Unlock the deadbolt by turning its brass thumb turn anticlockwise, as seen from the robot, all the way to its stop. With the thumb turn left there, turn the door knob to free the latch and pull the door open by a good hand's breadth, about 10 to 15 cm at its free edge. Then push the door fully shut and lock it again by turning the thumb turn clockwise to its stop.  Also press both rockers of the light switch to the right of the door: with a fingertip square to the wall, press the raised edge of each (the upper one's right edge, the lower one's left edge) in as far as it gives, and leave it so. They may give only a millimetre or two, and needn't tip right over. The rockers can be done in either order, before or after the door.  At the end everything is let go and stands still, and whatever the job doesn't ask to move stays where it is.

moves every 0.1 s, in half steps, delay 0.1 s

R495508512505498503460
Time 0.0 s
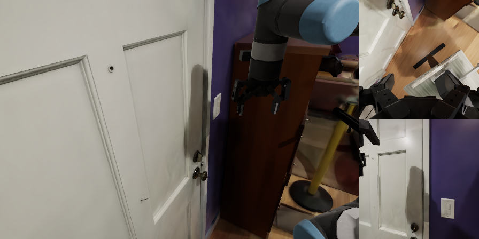C530 R551571382501600503600499499085

R492514526510494505460
R479534559525486513460
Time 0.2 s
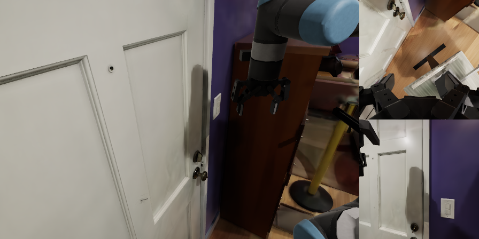C530 R551572383500600504600500500084

R470550583535482518460
R461566607543476522460
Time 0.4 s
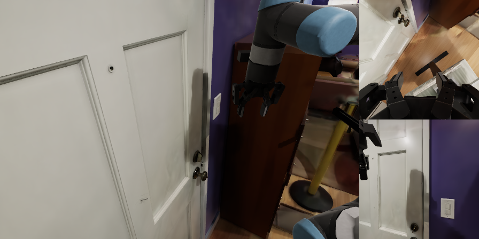C530 R549575390495599513600504505049

R459570614545476523460
R459572619548474524470
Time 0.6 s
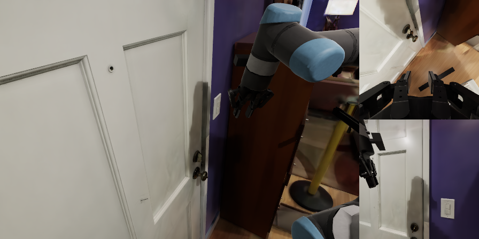C530 R546579397489597524599509511030

R463572617548474524484
R472574621548472524500
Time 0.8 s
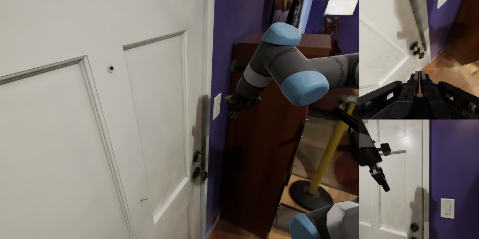C530 R541586411476588540596515523002

R479574623548474524500
R492574623548474524500
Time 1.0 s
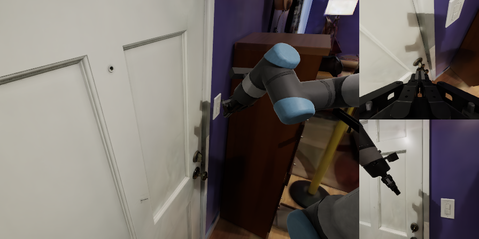C530 R539591420468581549593517532001

R497572621545474523500
R510572621545474523499
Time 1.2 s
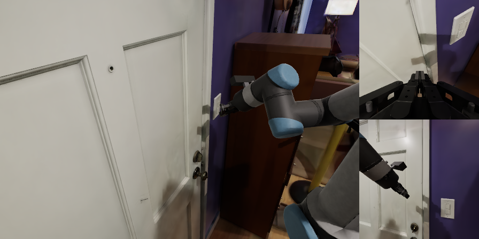C530 R537598434455567560587519545001

R516570621545476523499
R529568621545476523499
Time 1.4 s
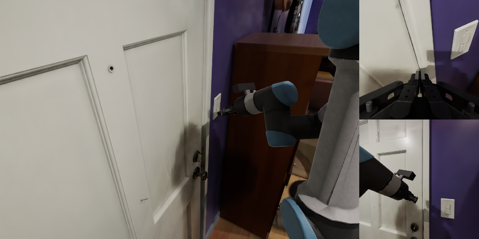C530 R538603443448557563583518553001

R533566622543476522499
R537564620543476522499
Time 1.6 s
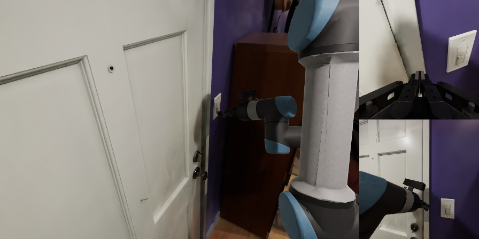C530 R541610457437539567576515563001

R537564620543476522499
R536560610541478522499
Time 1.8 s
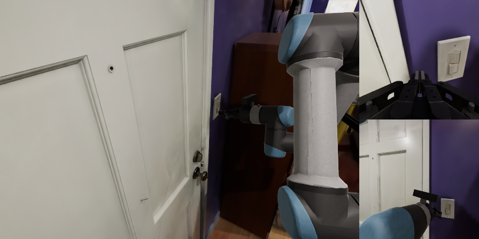C530 R544616469429525566570510571001

R534558605537480522499
R524542574526486515499
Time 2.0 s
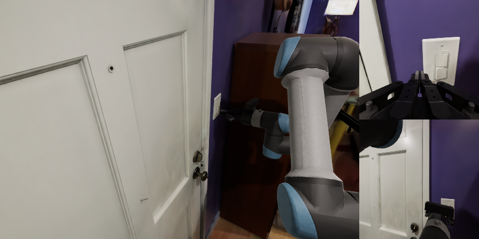C530 R546620477425514564565506576001

R517532551516490510499
R509514520506496504499
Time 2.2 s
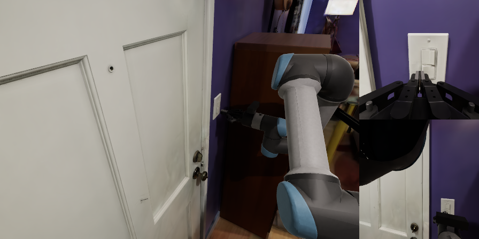C530 R549624485421503561561501579001

R505510509
R502504499
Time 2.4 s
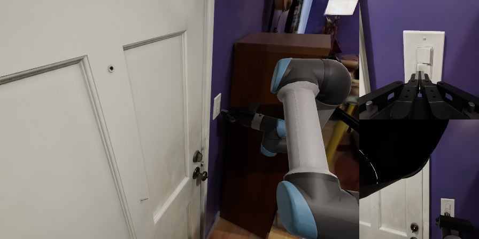C530 R550625488419500559559500581001

R502504499
R502504499
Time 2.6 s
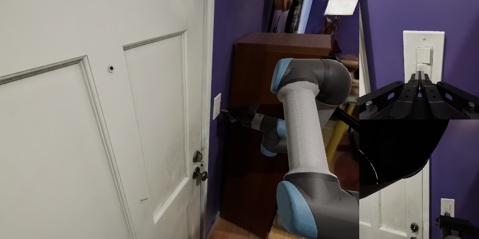C530 R550625488419500559559500581001

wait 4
R495498504500498500499
R489492512500494500499
R483494514500492500499
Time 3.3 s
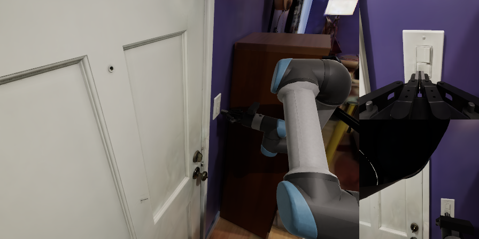C530 R550625488419500559559500581001

R479496513500490500499
R482500508
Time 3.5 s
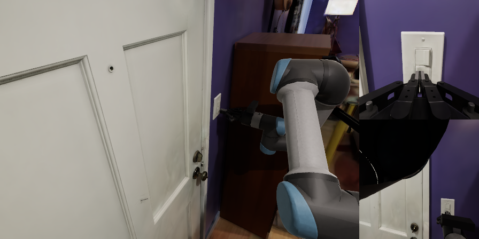C530 R548625490418500557557500582001

R484498507
R489500506
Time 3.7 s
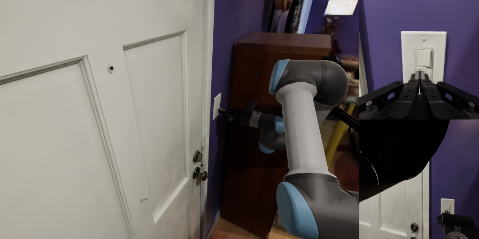C530 R547625490417500555555500583001

R489500506
R491500505
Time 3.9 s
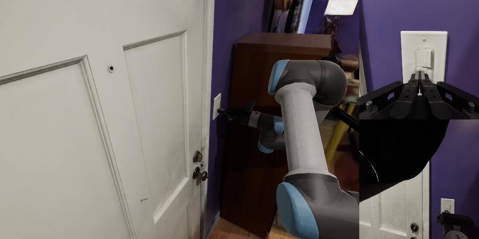C530 R546625491416500555555500584001

R490498503
R494498502
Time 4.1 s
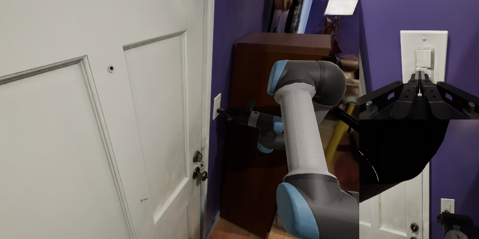C530 R546625491416500555555500584001

R496498501
hold
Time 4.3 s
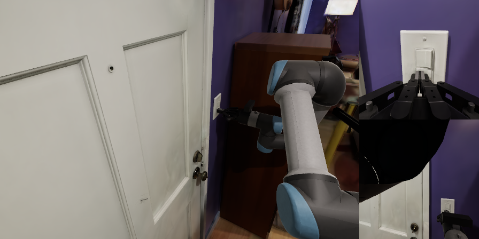C530 R545625491416500555555501584001

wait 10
R505496496
R513494494
R520478502
R521462514
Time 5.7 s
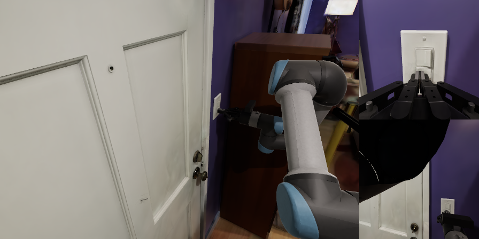C530 R547625491416500555555501584001

R518452524
R513452527
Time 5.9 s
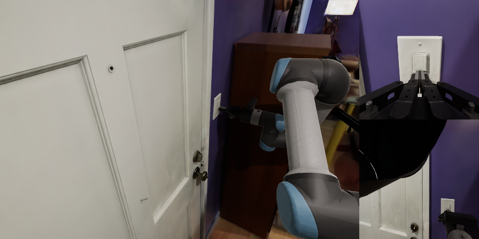C530 R549622492416500555555501584001

R503466522
R498480513
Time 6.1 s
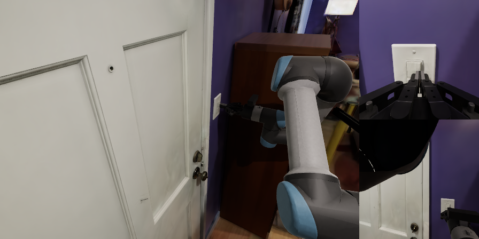C530 R549619495416500555555501584001

R494490506
R493492504
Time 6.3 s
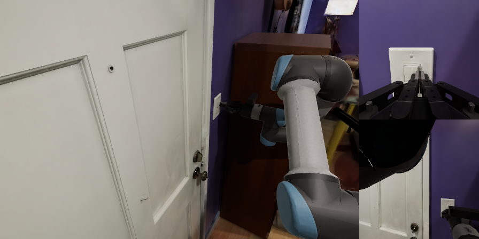C530 R549618495416500555555501584001

R493492504
R493494504
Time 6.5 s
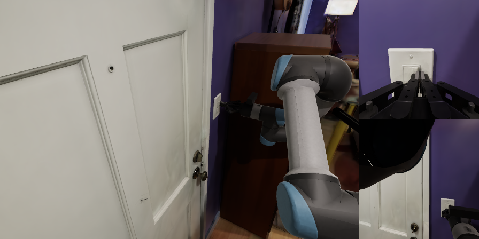C530 R549617496416500555555501584001

R495494504
R496494501
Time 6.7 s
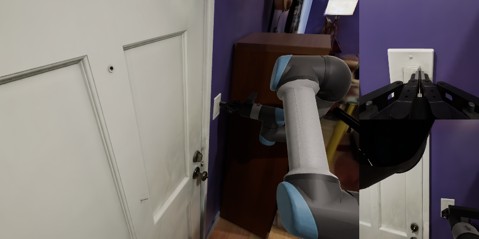C530 R548617496416500555555501584001

R500500500
R500500500
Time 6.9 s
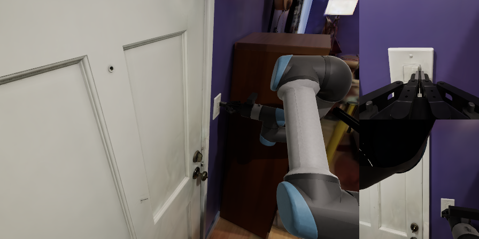C530 R549617496416500555555501584001

R512502492
R510498492
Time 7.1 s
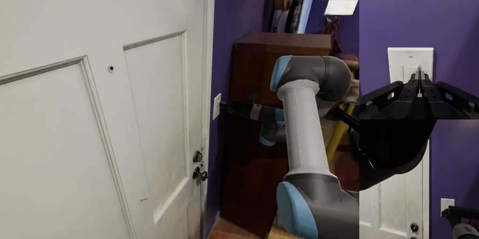C530 R549618496416500555555501584001

R505498496
R500496500
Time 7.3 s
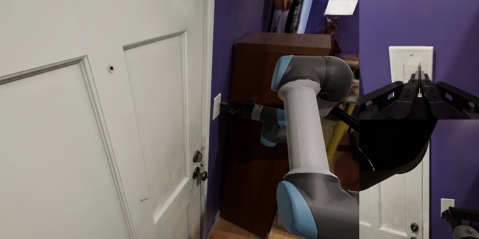C530 R550618495416500555555501584001

R500496500
R504502486497504499499
R508508474497506497499
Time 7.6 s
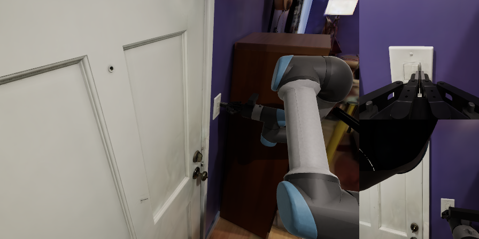C530 R550618495416500555555501584001

R504530442492508494533
R499544420489508493533
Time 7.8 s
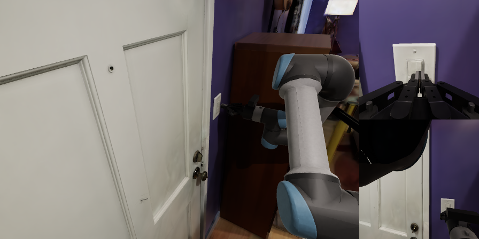C530 R551620492418502557557502582001

R479562397483504499533
R464570396480500504521
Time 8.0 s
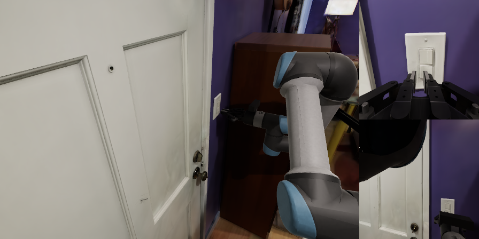C530 R550625484419506558559505581019

R453578395478498509509
R451580394478498509500
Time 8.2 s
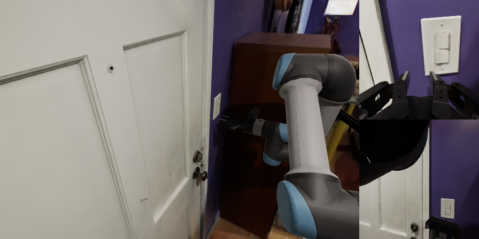C530 R546632474419508558558511580034

R451580394476498510500
R448582393476498510500
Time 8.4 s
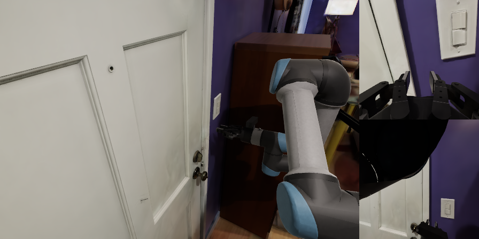C530 R542639464418510557557519580034

R448582393476498510500
R448584393478498509500
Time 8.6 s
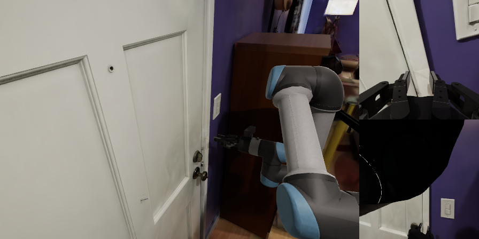C530 R537647455418512555556527578034

R447582414490498516500
R443584436502498525500
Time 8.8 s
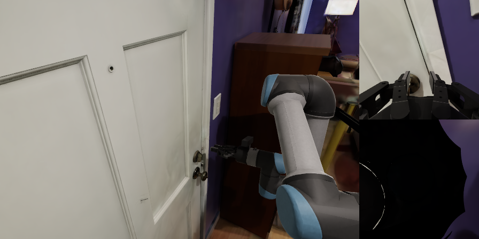C530 R533654445417512554555533577034

R440560477507498523500
R440536503505500515500
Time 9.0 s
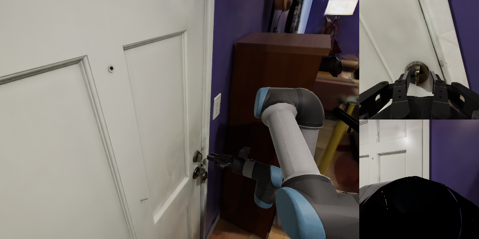C530 R528661441416505554552537577034

R451510522
R461504521
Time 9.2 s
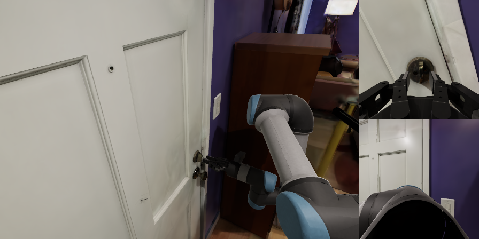C530 R524664441416501554550537578034

R478500511
R489498506
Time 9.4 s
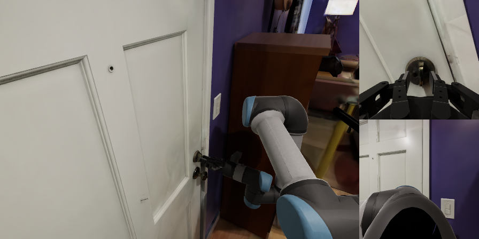C530 R520664443416500554550538578034

hold
hold
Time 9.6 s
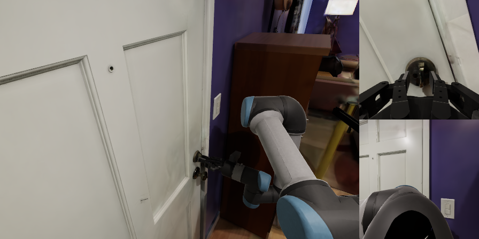C530 R519664443416500554550538578034

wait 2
R495500504502498499479
R492500507504498499479
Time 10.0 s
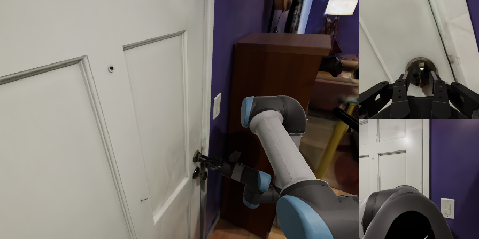C530 R519664444416500554550538578034

R494500506513498494480
R497500503519500487494
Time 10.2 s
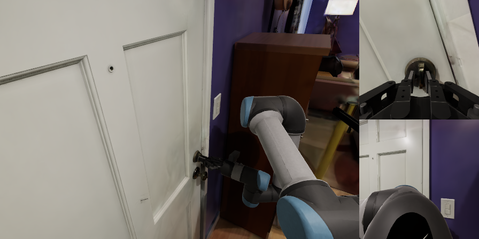C530 R518664444416500554550536579016

R498500501542500474500
R497500499559500462500
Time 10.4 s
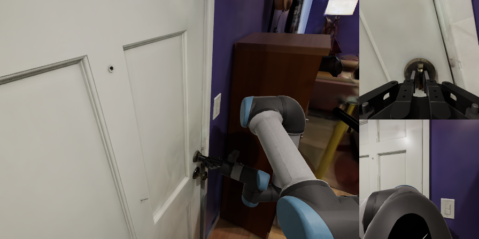C530 R518664445416500554552528581013

R499500498580498449500
R499500496589498444500
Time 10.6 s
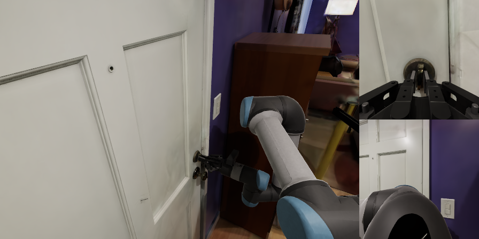C530 R518664445416500554554503584013

R499500498594498440500
R499500498593500442500
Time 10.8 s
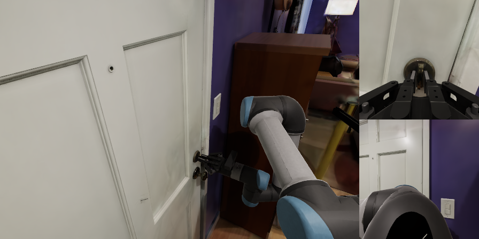C530 R518664445415500553552478583013

R499500498580500449500
R500500500570500456500
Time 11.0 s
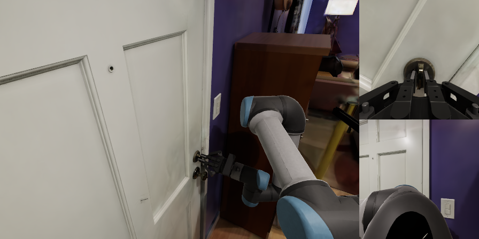C530 R518664445415500553542439567013

R500500500549500469500
R500500500537500477500
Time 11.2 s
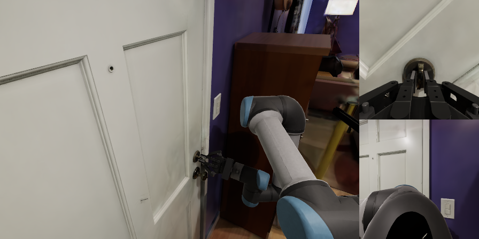C530 R518664444415500553535425556013

R500500500521500487500
R500500500516500491500
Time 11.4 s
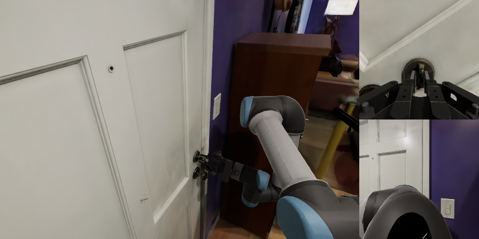C530 R518664444415500553528415545013

R500500500507500496500
hold
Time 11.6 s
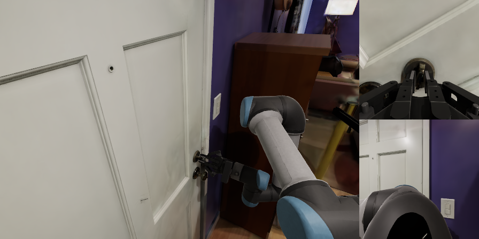C530 R518664444415500553526413541014

hold
hold
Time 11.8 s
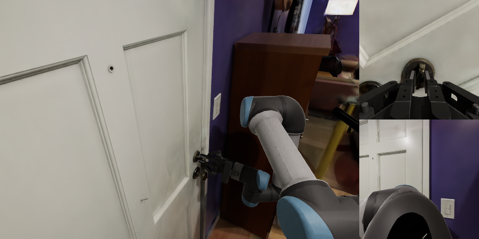C530 R518664444415500553525412541014

R502500499502500499540
R502500499502500499540
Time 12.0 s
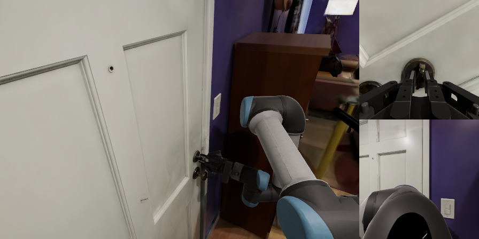C530 R518664444415500553525412541014

R513504489499508496540
R525510479494514494540
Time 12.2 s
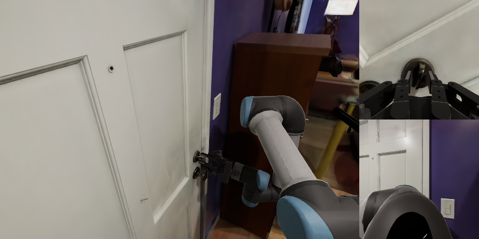C530 R518664444415500553525412540032

R545528458487534485534
R557542443483546480523
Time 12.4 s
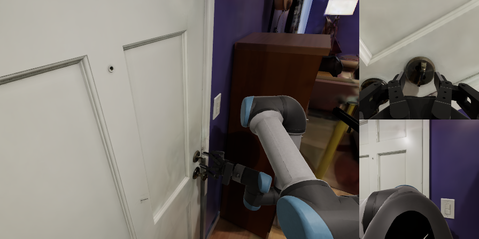C530 R520665442419504558525412540054

R542568448477560474512
R516582465476564472500
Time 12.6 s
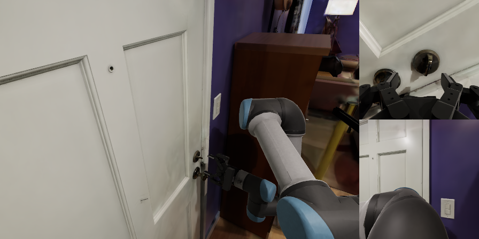C530 R526670437430513570526413541071

R496594480476566470500
R495596485476564470500
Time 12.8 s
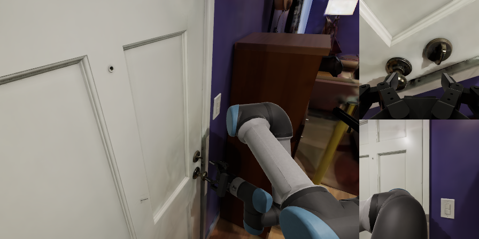C530 R527675435443521579526413543072

R486578515481546479500
R479558545487532487500
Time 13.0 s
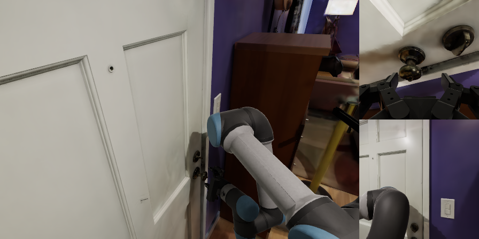C530 R526686434467535588527414544072

R481534557496514495500
R485522545
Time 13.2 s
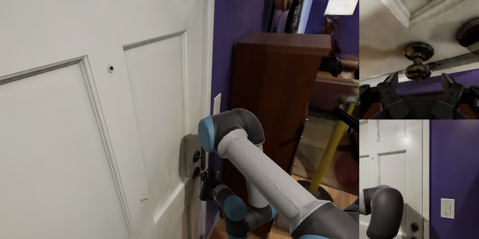C530 R525690437475538589527415545072

R495508523
R497504509
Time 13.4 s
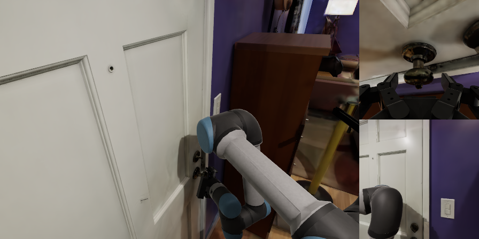C530 R523693442478539589528415544072

hold
hold
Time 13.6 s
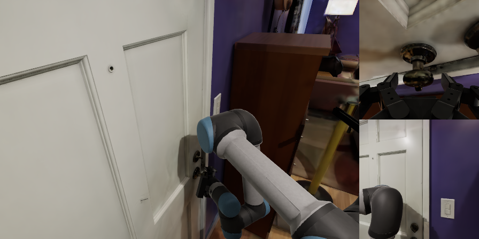C530 R523693443477539589528415544072

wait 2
R501504502498500501485
R499506503499500503485
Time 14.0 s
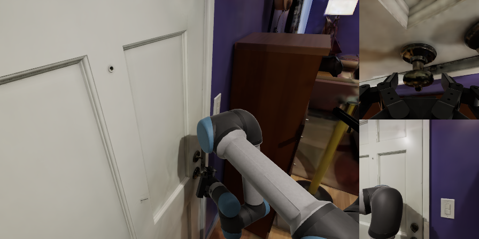C530 R522693443477539589528415544072

R499504503499500503479
R498502501500500500493
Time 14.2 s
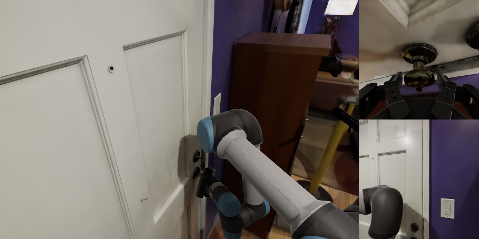C530 R522693443477539589528415545058

R500500500500500500489
R500500500500500500495
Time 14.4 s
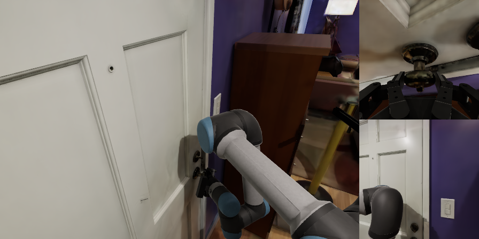C530 R522694443477539589528415545051

R501500502500500500490
R500500500500500500492
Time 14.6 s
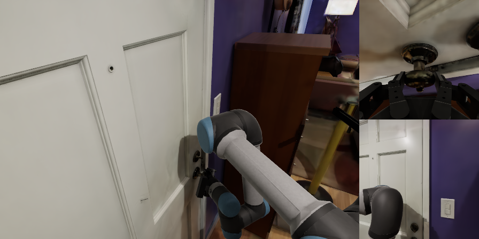C530 R522693443477539589528415545048

R500500500496500501492
R500500500493500504492
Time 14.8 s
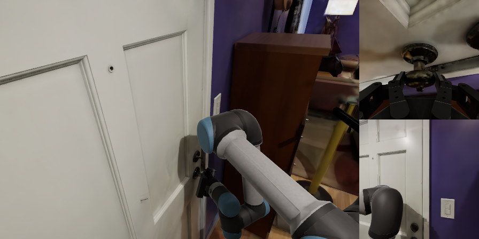C530 R522694443477539589528415545048

R500502500488500508490
R500502500484500509490
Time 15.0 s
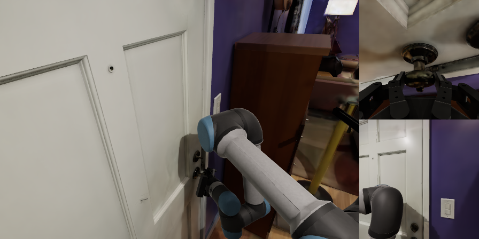C530 R522694443476541588530417547048

R500502500479500513490
R500502500475500514490
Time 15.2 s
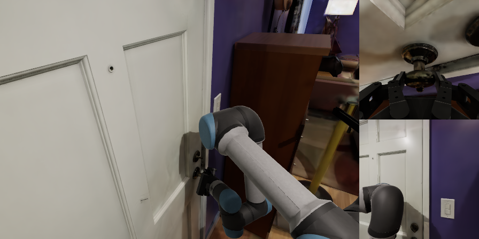C530 R522694443475545586532420551048

R500502500474500517490
R500502500475500514490
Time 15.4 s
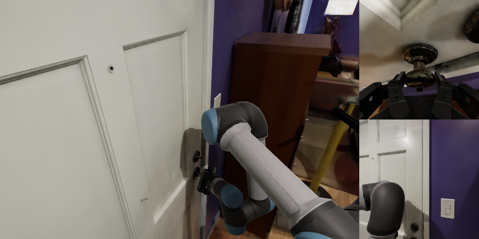C530 R522694443473550582536426557048

R500502500475500514490
R500502500475500514490
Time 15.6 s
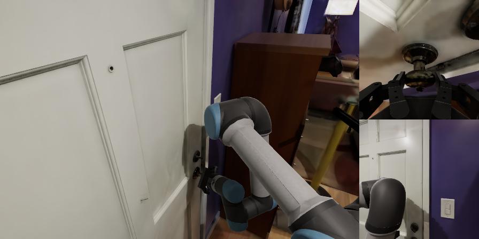C530 R522694443470555578539432562048

R500502500474500517490
R500502500474500517490
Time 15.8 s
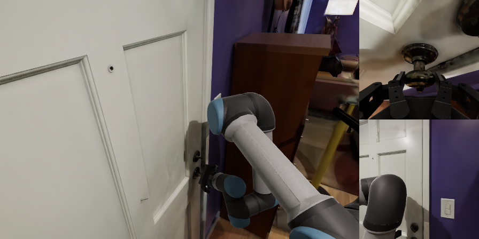C530 R522694443468558575542438566048

R500502500474500517490
R500502500473500515490
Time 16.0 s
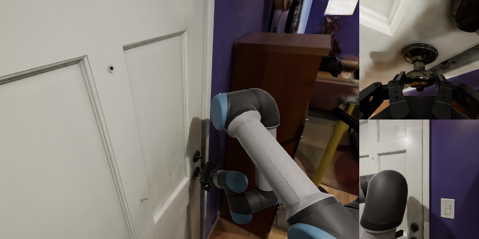C530 R522694442464563569546448572048

R500502500475500514490
R500502500475500514490
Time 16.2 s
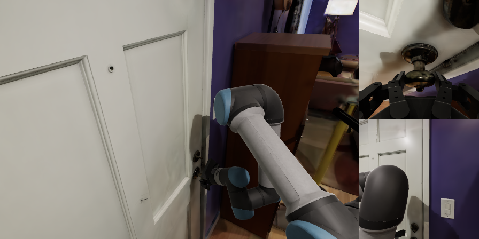C530 R522694442461566563548456576048

R499502498477500514490
R501502497479502513490
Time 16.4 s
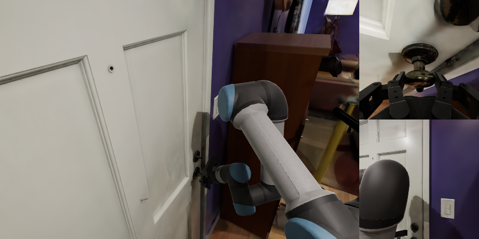C530 R522694442457569558549464579048

R505500496484502509490
R507502496486502509490
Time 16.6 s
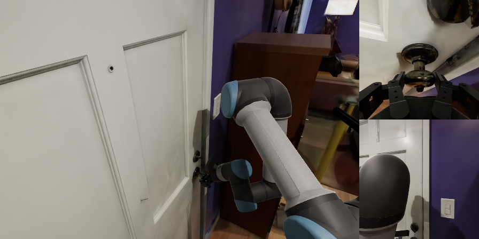C530 R522694442455571555551469581048

R513502489489502506490
R518502486493504504490
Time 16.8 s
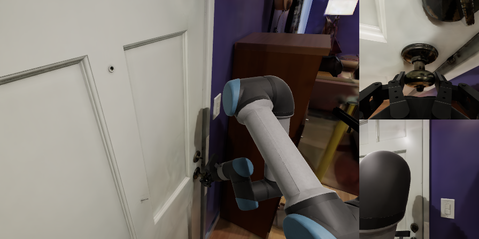C530 R522694442453572552552475582048

R532502477496506501490
R539502472496506501490
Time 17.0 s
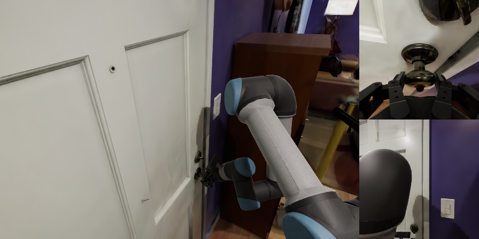C530 R524694440453572551553477581048

R549502463498508501490
R552502460498510501490
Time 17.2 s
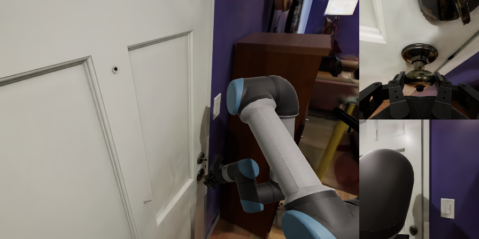C530 R528694438454572551555478581048

R555500457500510500490
R553500457498510501490
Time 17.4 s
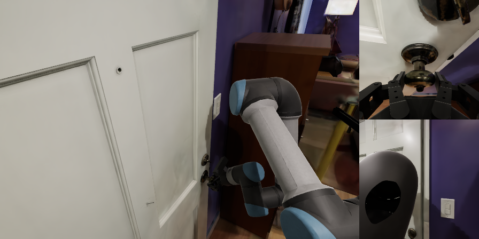C530 R531694435455572553557478579048

R550500459498508501490
R545502462498508501490
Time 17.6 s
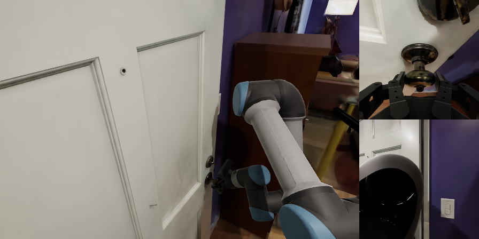C530 R537694430457572554560478577048

R534502470500506500490
R528500476
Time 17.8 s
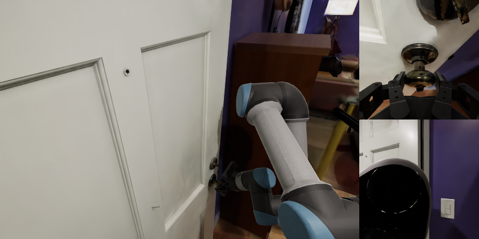C530 R541694427458572554561479576048

R518500484500504500490
R513502487
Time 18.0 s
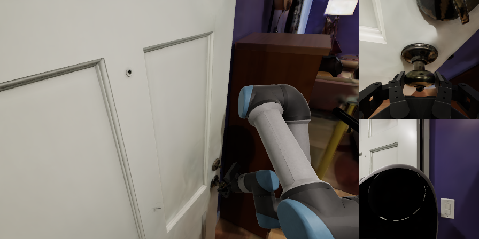C530 R543694426458572555562479575048

R506502494
R503500497
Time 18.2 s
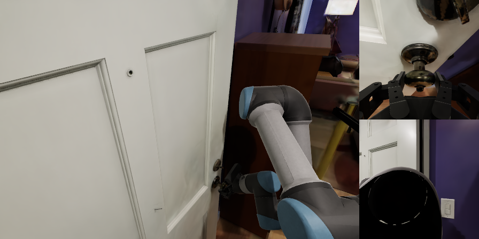C530 R544694424459572555563479575048

hold
hold
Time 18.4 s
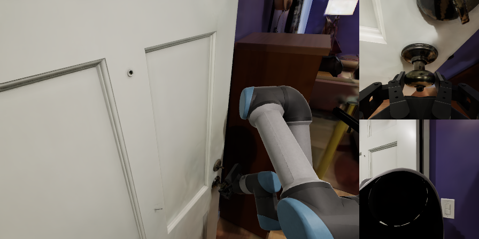C530 R544694424459572555563479575048

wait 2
R497502503498500501490
R492502507
R478502518498496501490
R471500526498494501490
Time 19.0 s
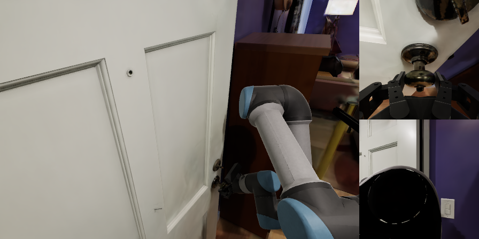C530 R543694425458572555563479575048

R457500537498492501490
R450502541500490500490
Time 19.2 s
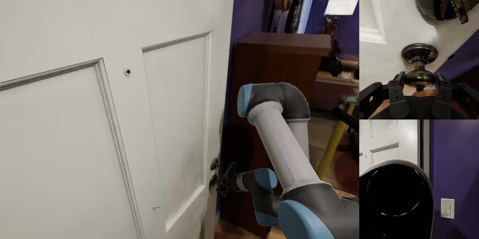C530 R540694428457573554561480576048

R443502546500490500490
R445502545500490500490
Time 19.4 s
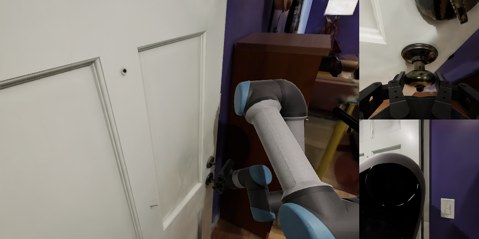C530 R536694431455573552559480578048

R448502540498492501490
R451502537500492500490
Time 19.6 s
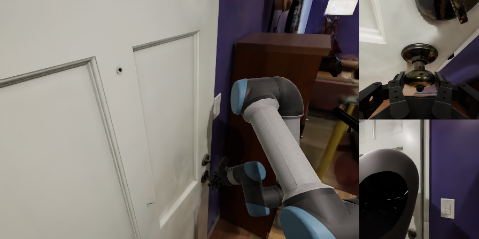C530 R531694435454572551557480580048

R459502530499494498490
R466502526499494498490
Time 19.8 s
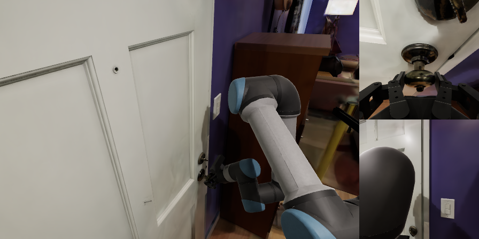C530 R527694439452572550555480581048

R478502518
R481502513
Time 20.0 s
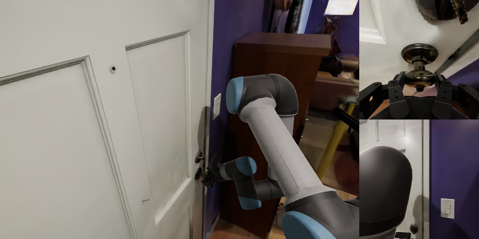C530 R524694441452573549554480582048

R488502508500498500490
R492502507
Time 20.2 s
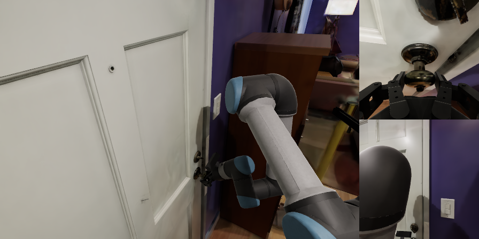C530 R523694441452573549553480582048

R497500503
hold
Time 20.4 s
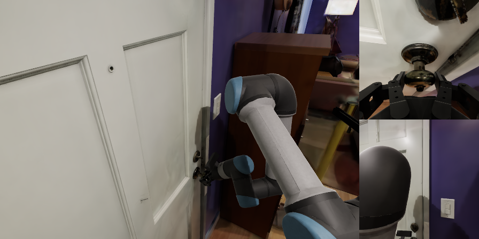C530 R522694442451572549553480583048

hold
hold
R499502503500500500520
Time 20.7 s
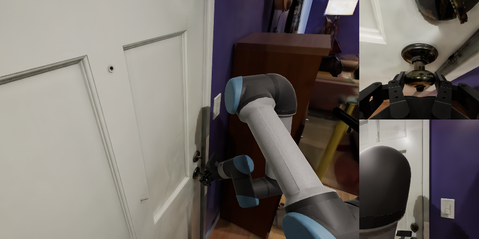C530 R522694442451572549553480583048

R499502503500500500520
R498502501500500500520
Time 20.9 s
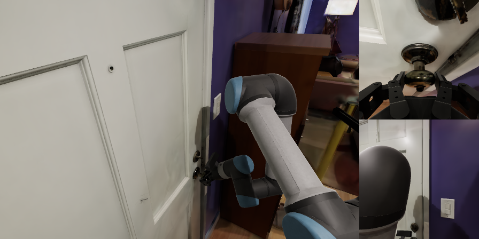C530 R522694442451572549553480583048

R498500501499498498511
R508490493507496502500
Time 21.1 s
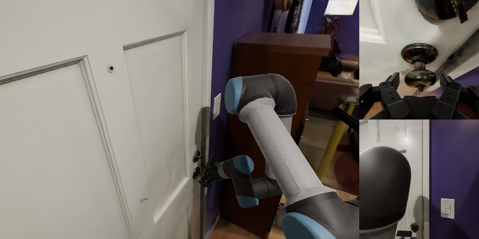C530 R522695442451573548553480583068

R518478486514492504500
R532454470533484512500
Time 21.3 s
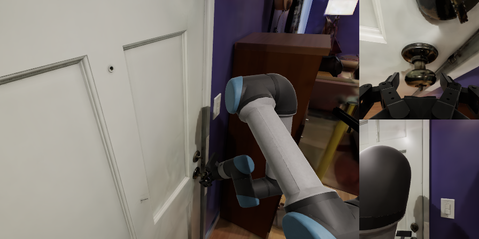C530 R523694441450571549552479583068

R541436464547478514500
R528428476561472520500
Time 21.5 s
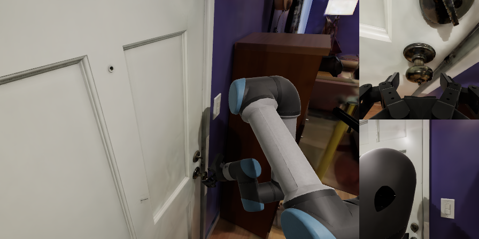C530 R526689439445564554548471583068

R507430496565470519500
R492432509568468520466
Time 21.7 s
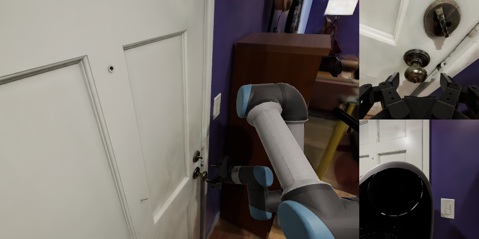C530 R528684437439553559545462581068

R490432509566468521466
R492434509563470519467
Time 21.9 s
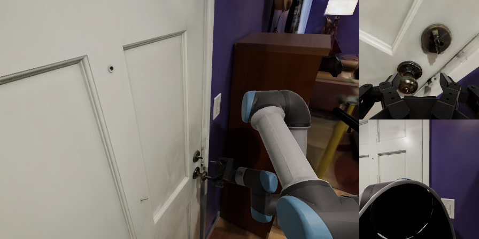C530 R527677438430535562539447575067

R492438507561472520481
R478456516544480513495
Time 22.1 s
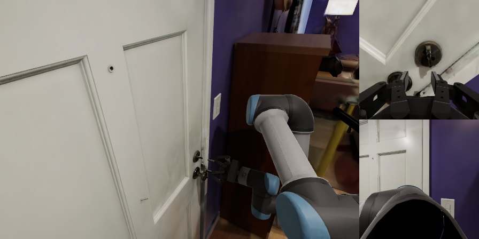C530 R526670439420514559536432564036

R462472525526486508500
R454488528509494503500
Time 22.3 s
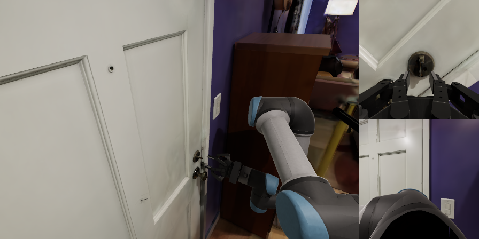C530 R524666441416502555535426557034

R459492524
R475498514
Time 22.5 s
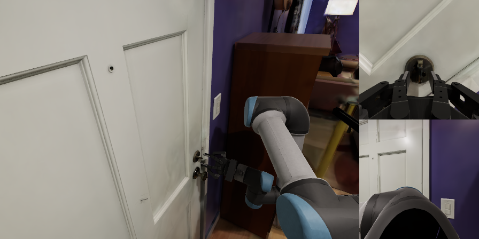C530 R520665443415500553535425556034

R489496506
R498496501
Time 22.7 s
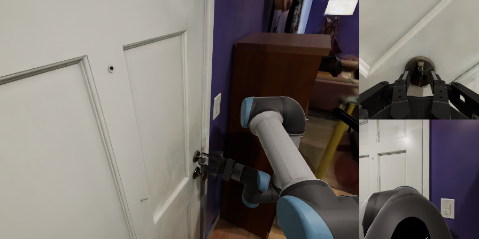C530 R518665444415500553535425556034

R498496501
R498496501
R498496501
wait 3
R498498501500500500479
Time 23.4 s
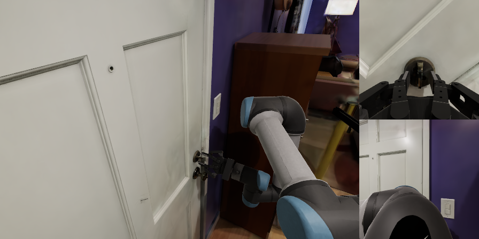C530 R518665444415500553535425556034

R495500504502500499479
R497500503491500505479
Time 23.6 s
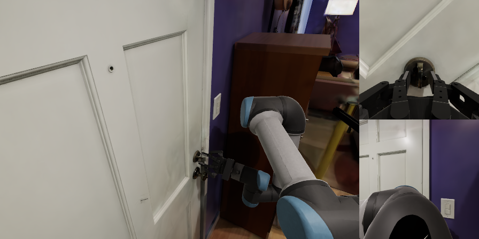C530 R518665444415500553535425555026

R498500501481500513494
R500500500451500531500
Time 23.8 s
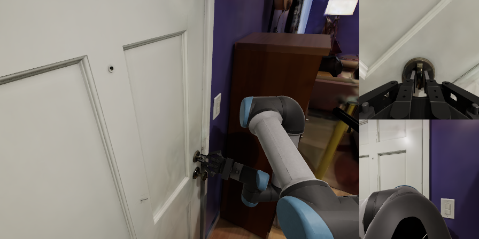C530 R518665445415500553536427557013

R500500500430500544500
R500502500405500558500
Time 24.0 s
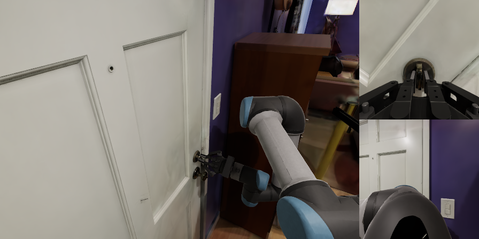C530 R517665445415500553543441568013

R502502499395500566500
R502502499390500569500
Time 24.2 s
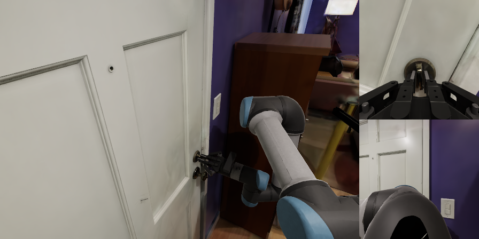C530 R517665445415500553551473581013

R500502500392500569500
R500502500405500558500
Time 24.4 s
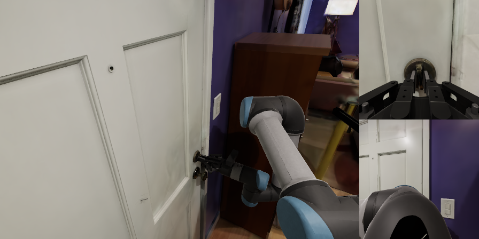C530 R518664445415500553553504585013

R499502498419500549500
R499502498442500536500
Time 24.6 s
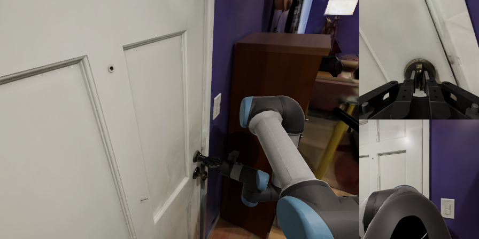C530 R518664445416500554547547574013

R499502498456500527500
R499502496474500517500
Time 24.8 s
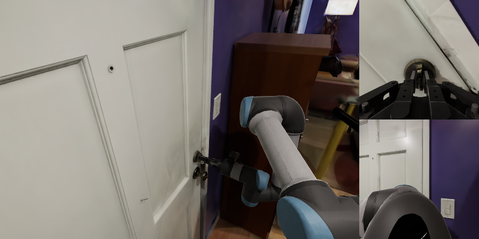C530 R518664445416500554541565564013

R499502496483500512500
R499502496493500504500
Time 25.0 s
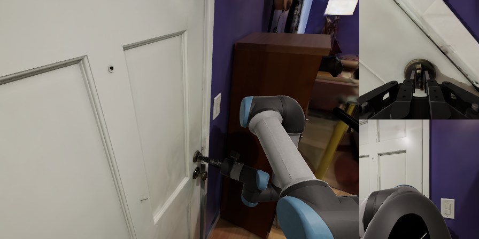C530 R518664445416500554537572559013

R499502496
R499502496
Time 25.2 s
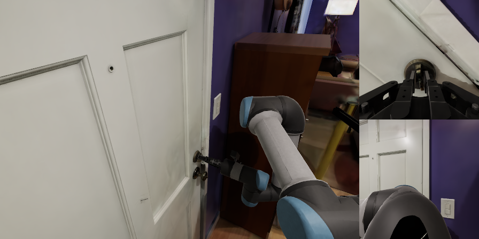C530 R518664445416500554537573557014

R499502496
R499502496
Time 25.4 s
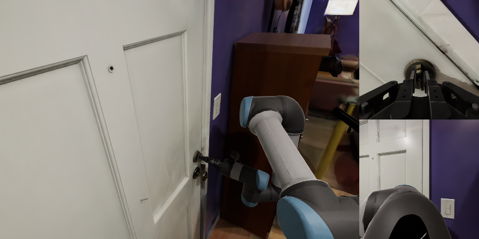C530 R518664445416500554537573557014

R499502496
R499502496
R499502496
R499502496
R499502496
R499502496
R499502496
R499502496
R501502496498498501540
R501502496498498501540
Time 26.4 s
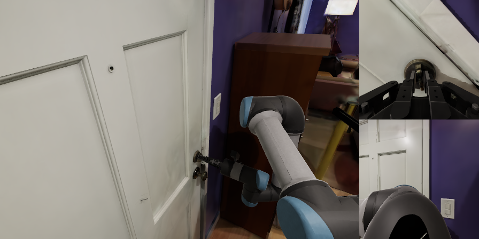C530 R518664445416500554537573557014

R510500486499498496540
R521498481499500492540
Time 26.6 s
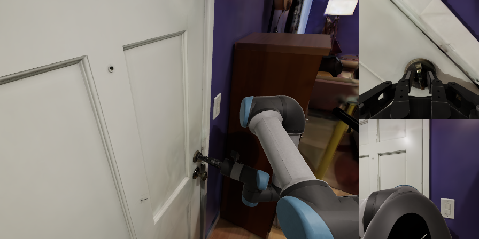C530 R518664445415500553536573557032

R546492462500500481540
R562488450500500475536
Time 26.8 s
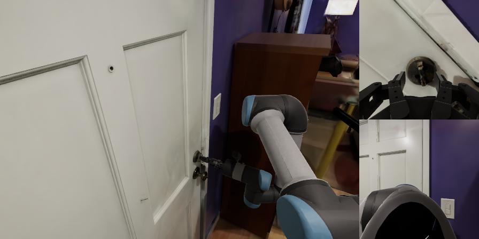C530 R520664442415503553539572557054

R558486454501500477525
R542490467501500485513
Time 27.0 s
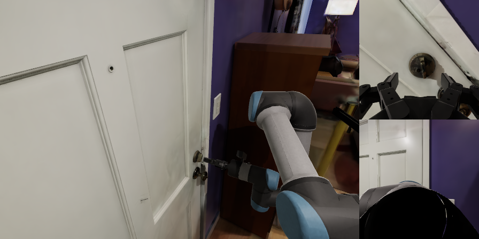C530 R526663437416510553544569557077

R521496487502500493500
R509498495
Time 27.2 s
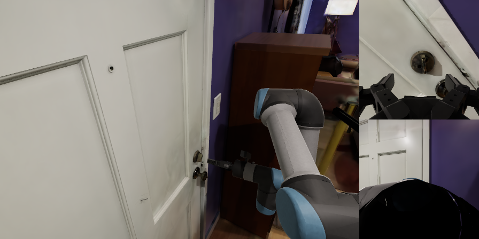C530 R529662435416513553547567558085

hold
hold
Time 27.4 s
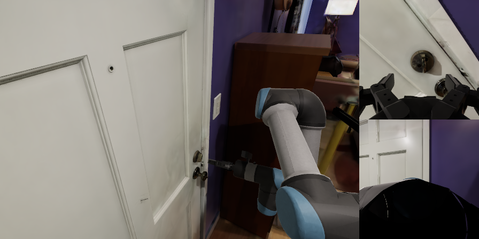C530 R529662434416514553547566558085

hold
hold
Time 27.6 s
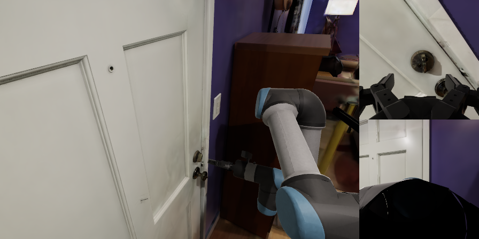C530 R529662434416514553547566558085

hold
hold
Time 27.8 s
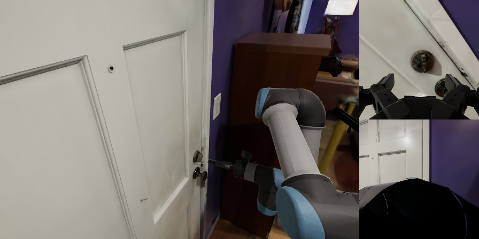C530 R529662434416514553547566558085

hold
hold
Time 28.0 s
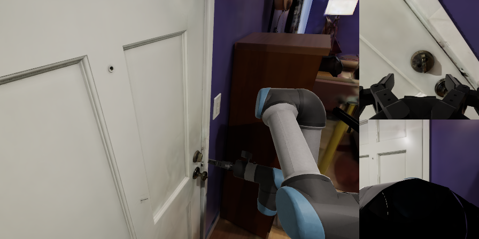C530 R529662434416514553548566558085

hold
hold
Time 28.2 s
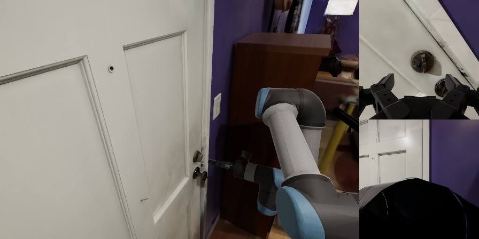C530 R529662435416514553548566558085

hold
hold
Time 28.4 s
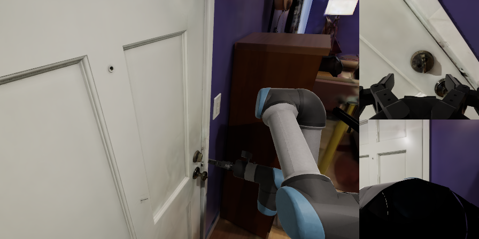C530 R529662435416514553548566558085

done
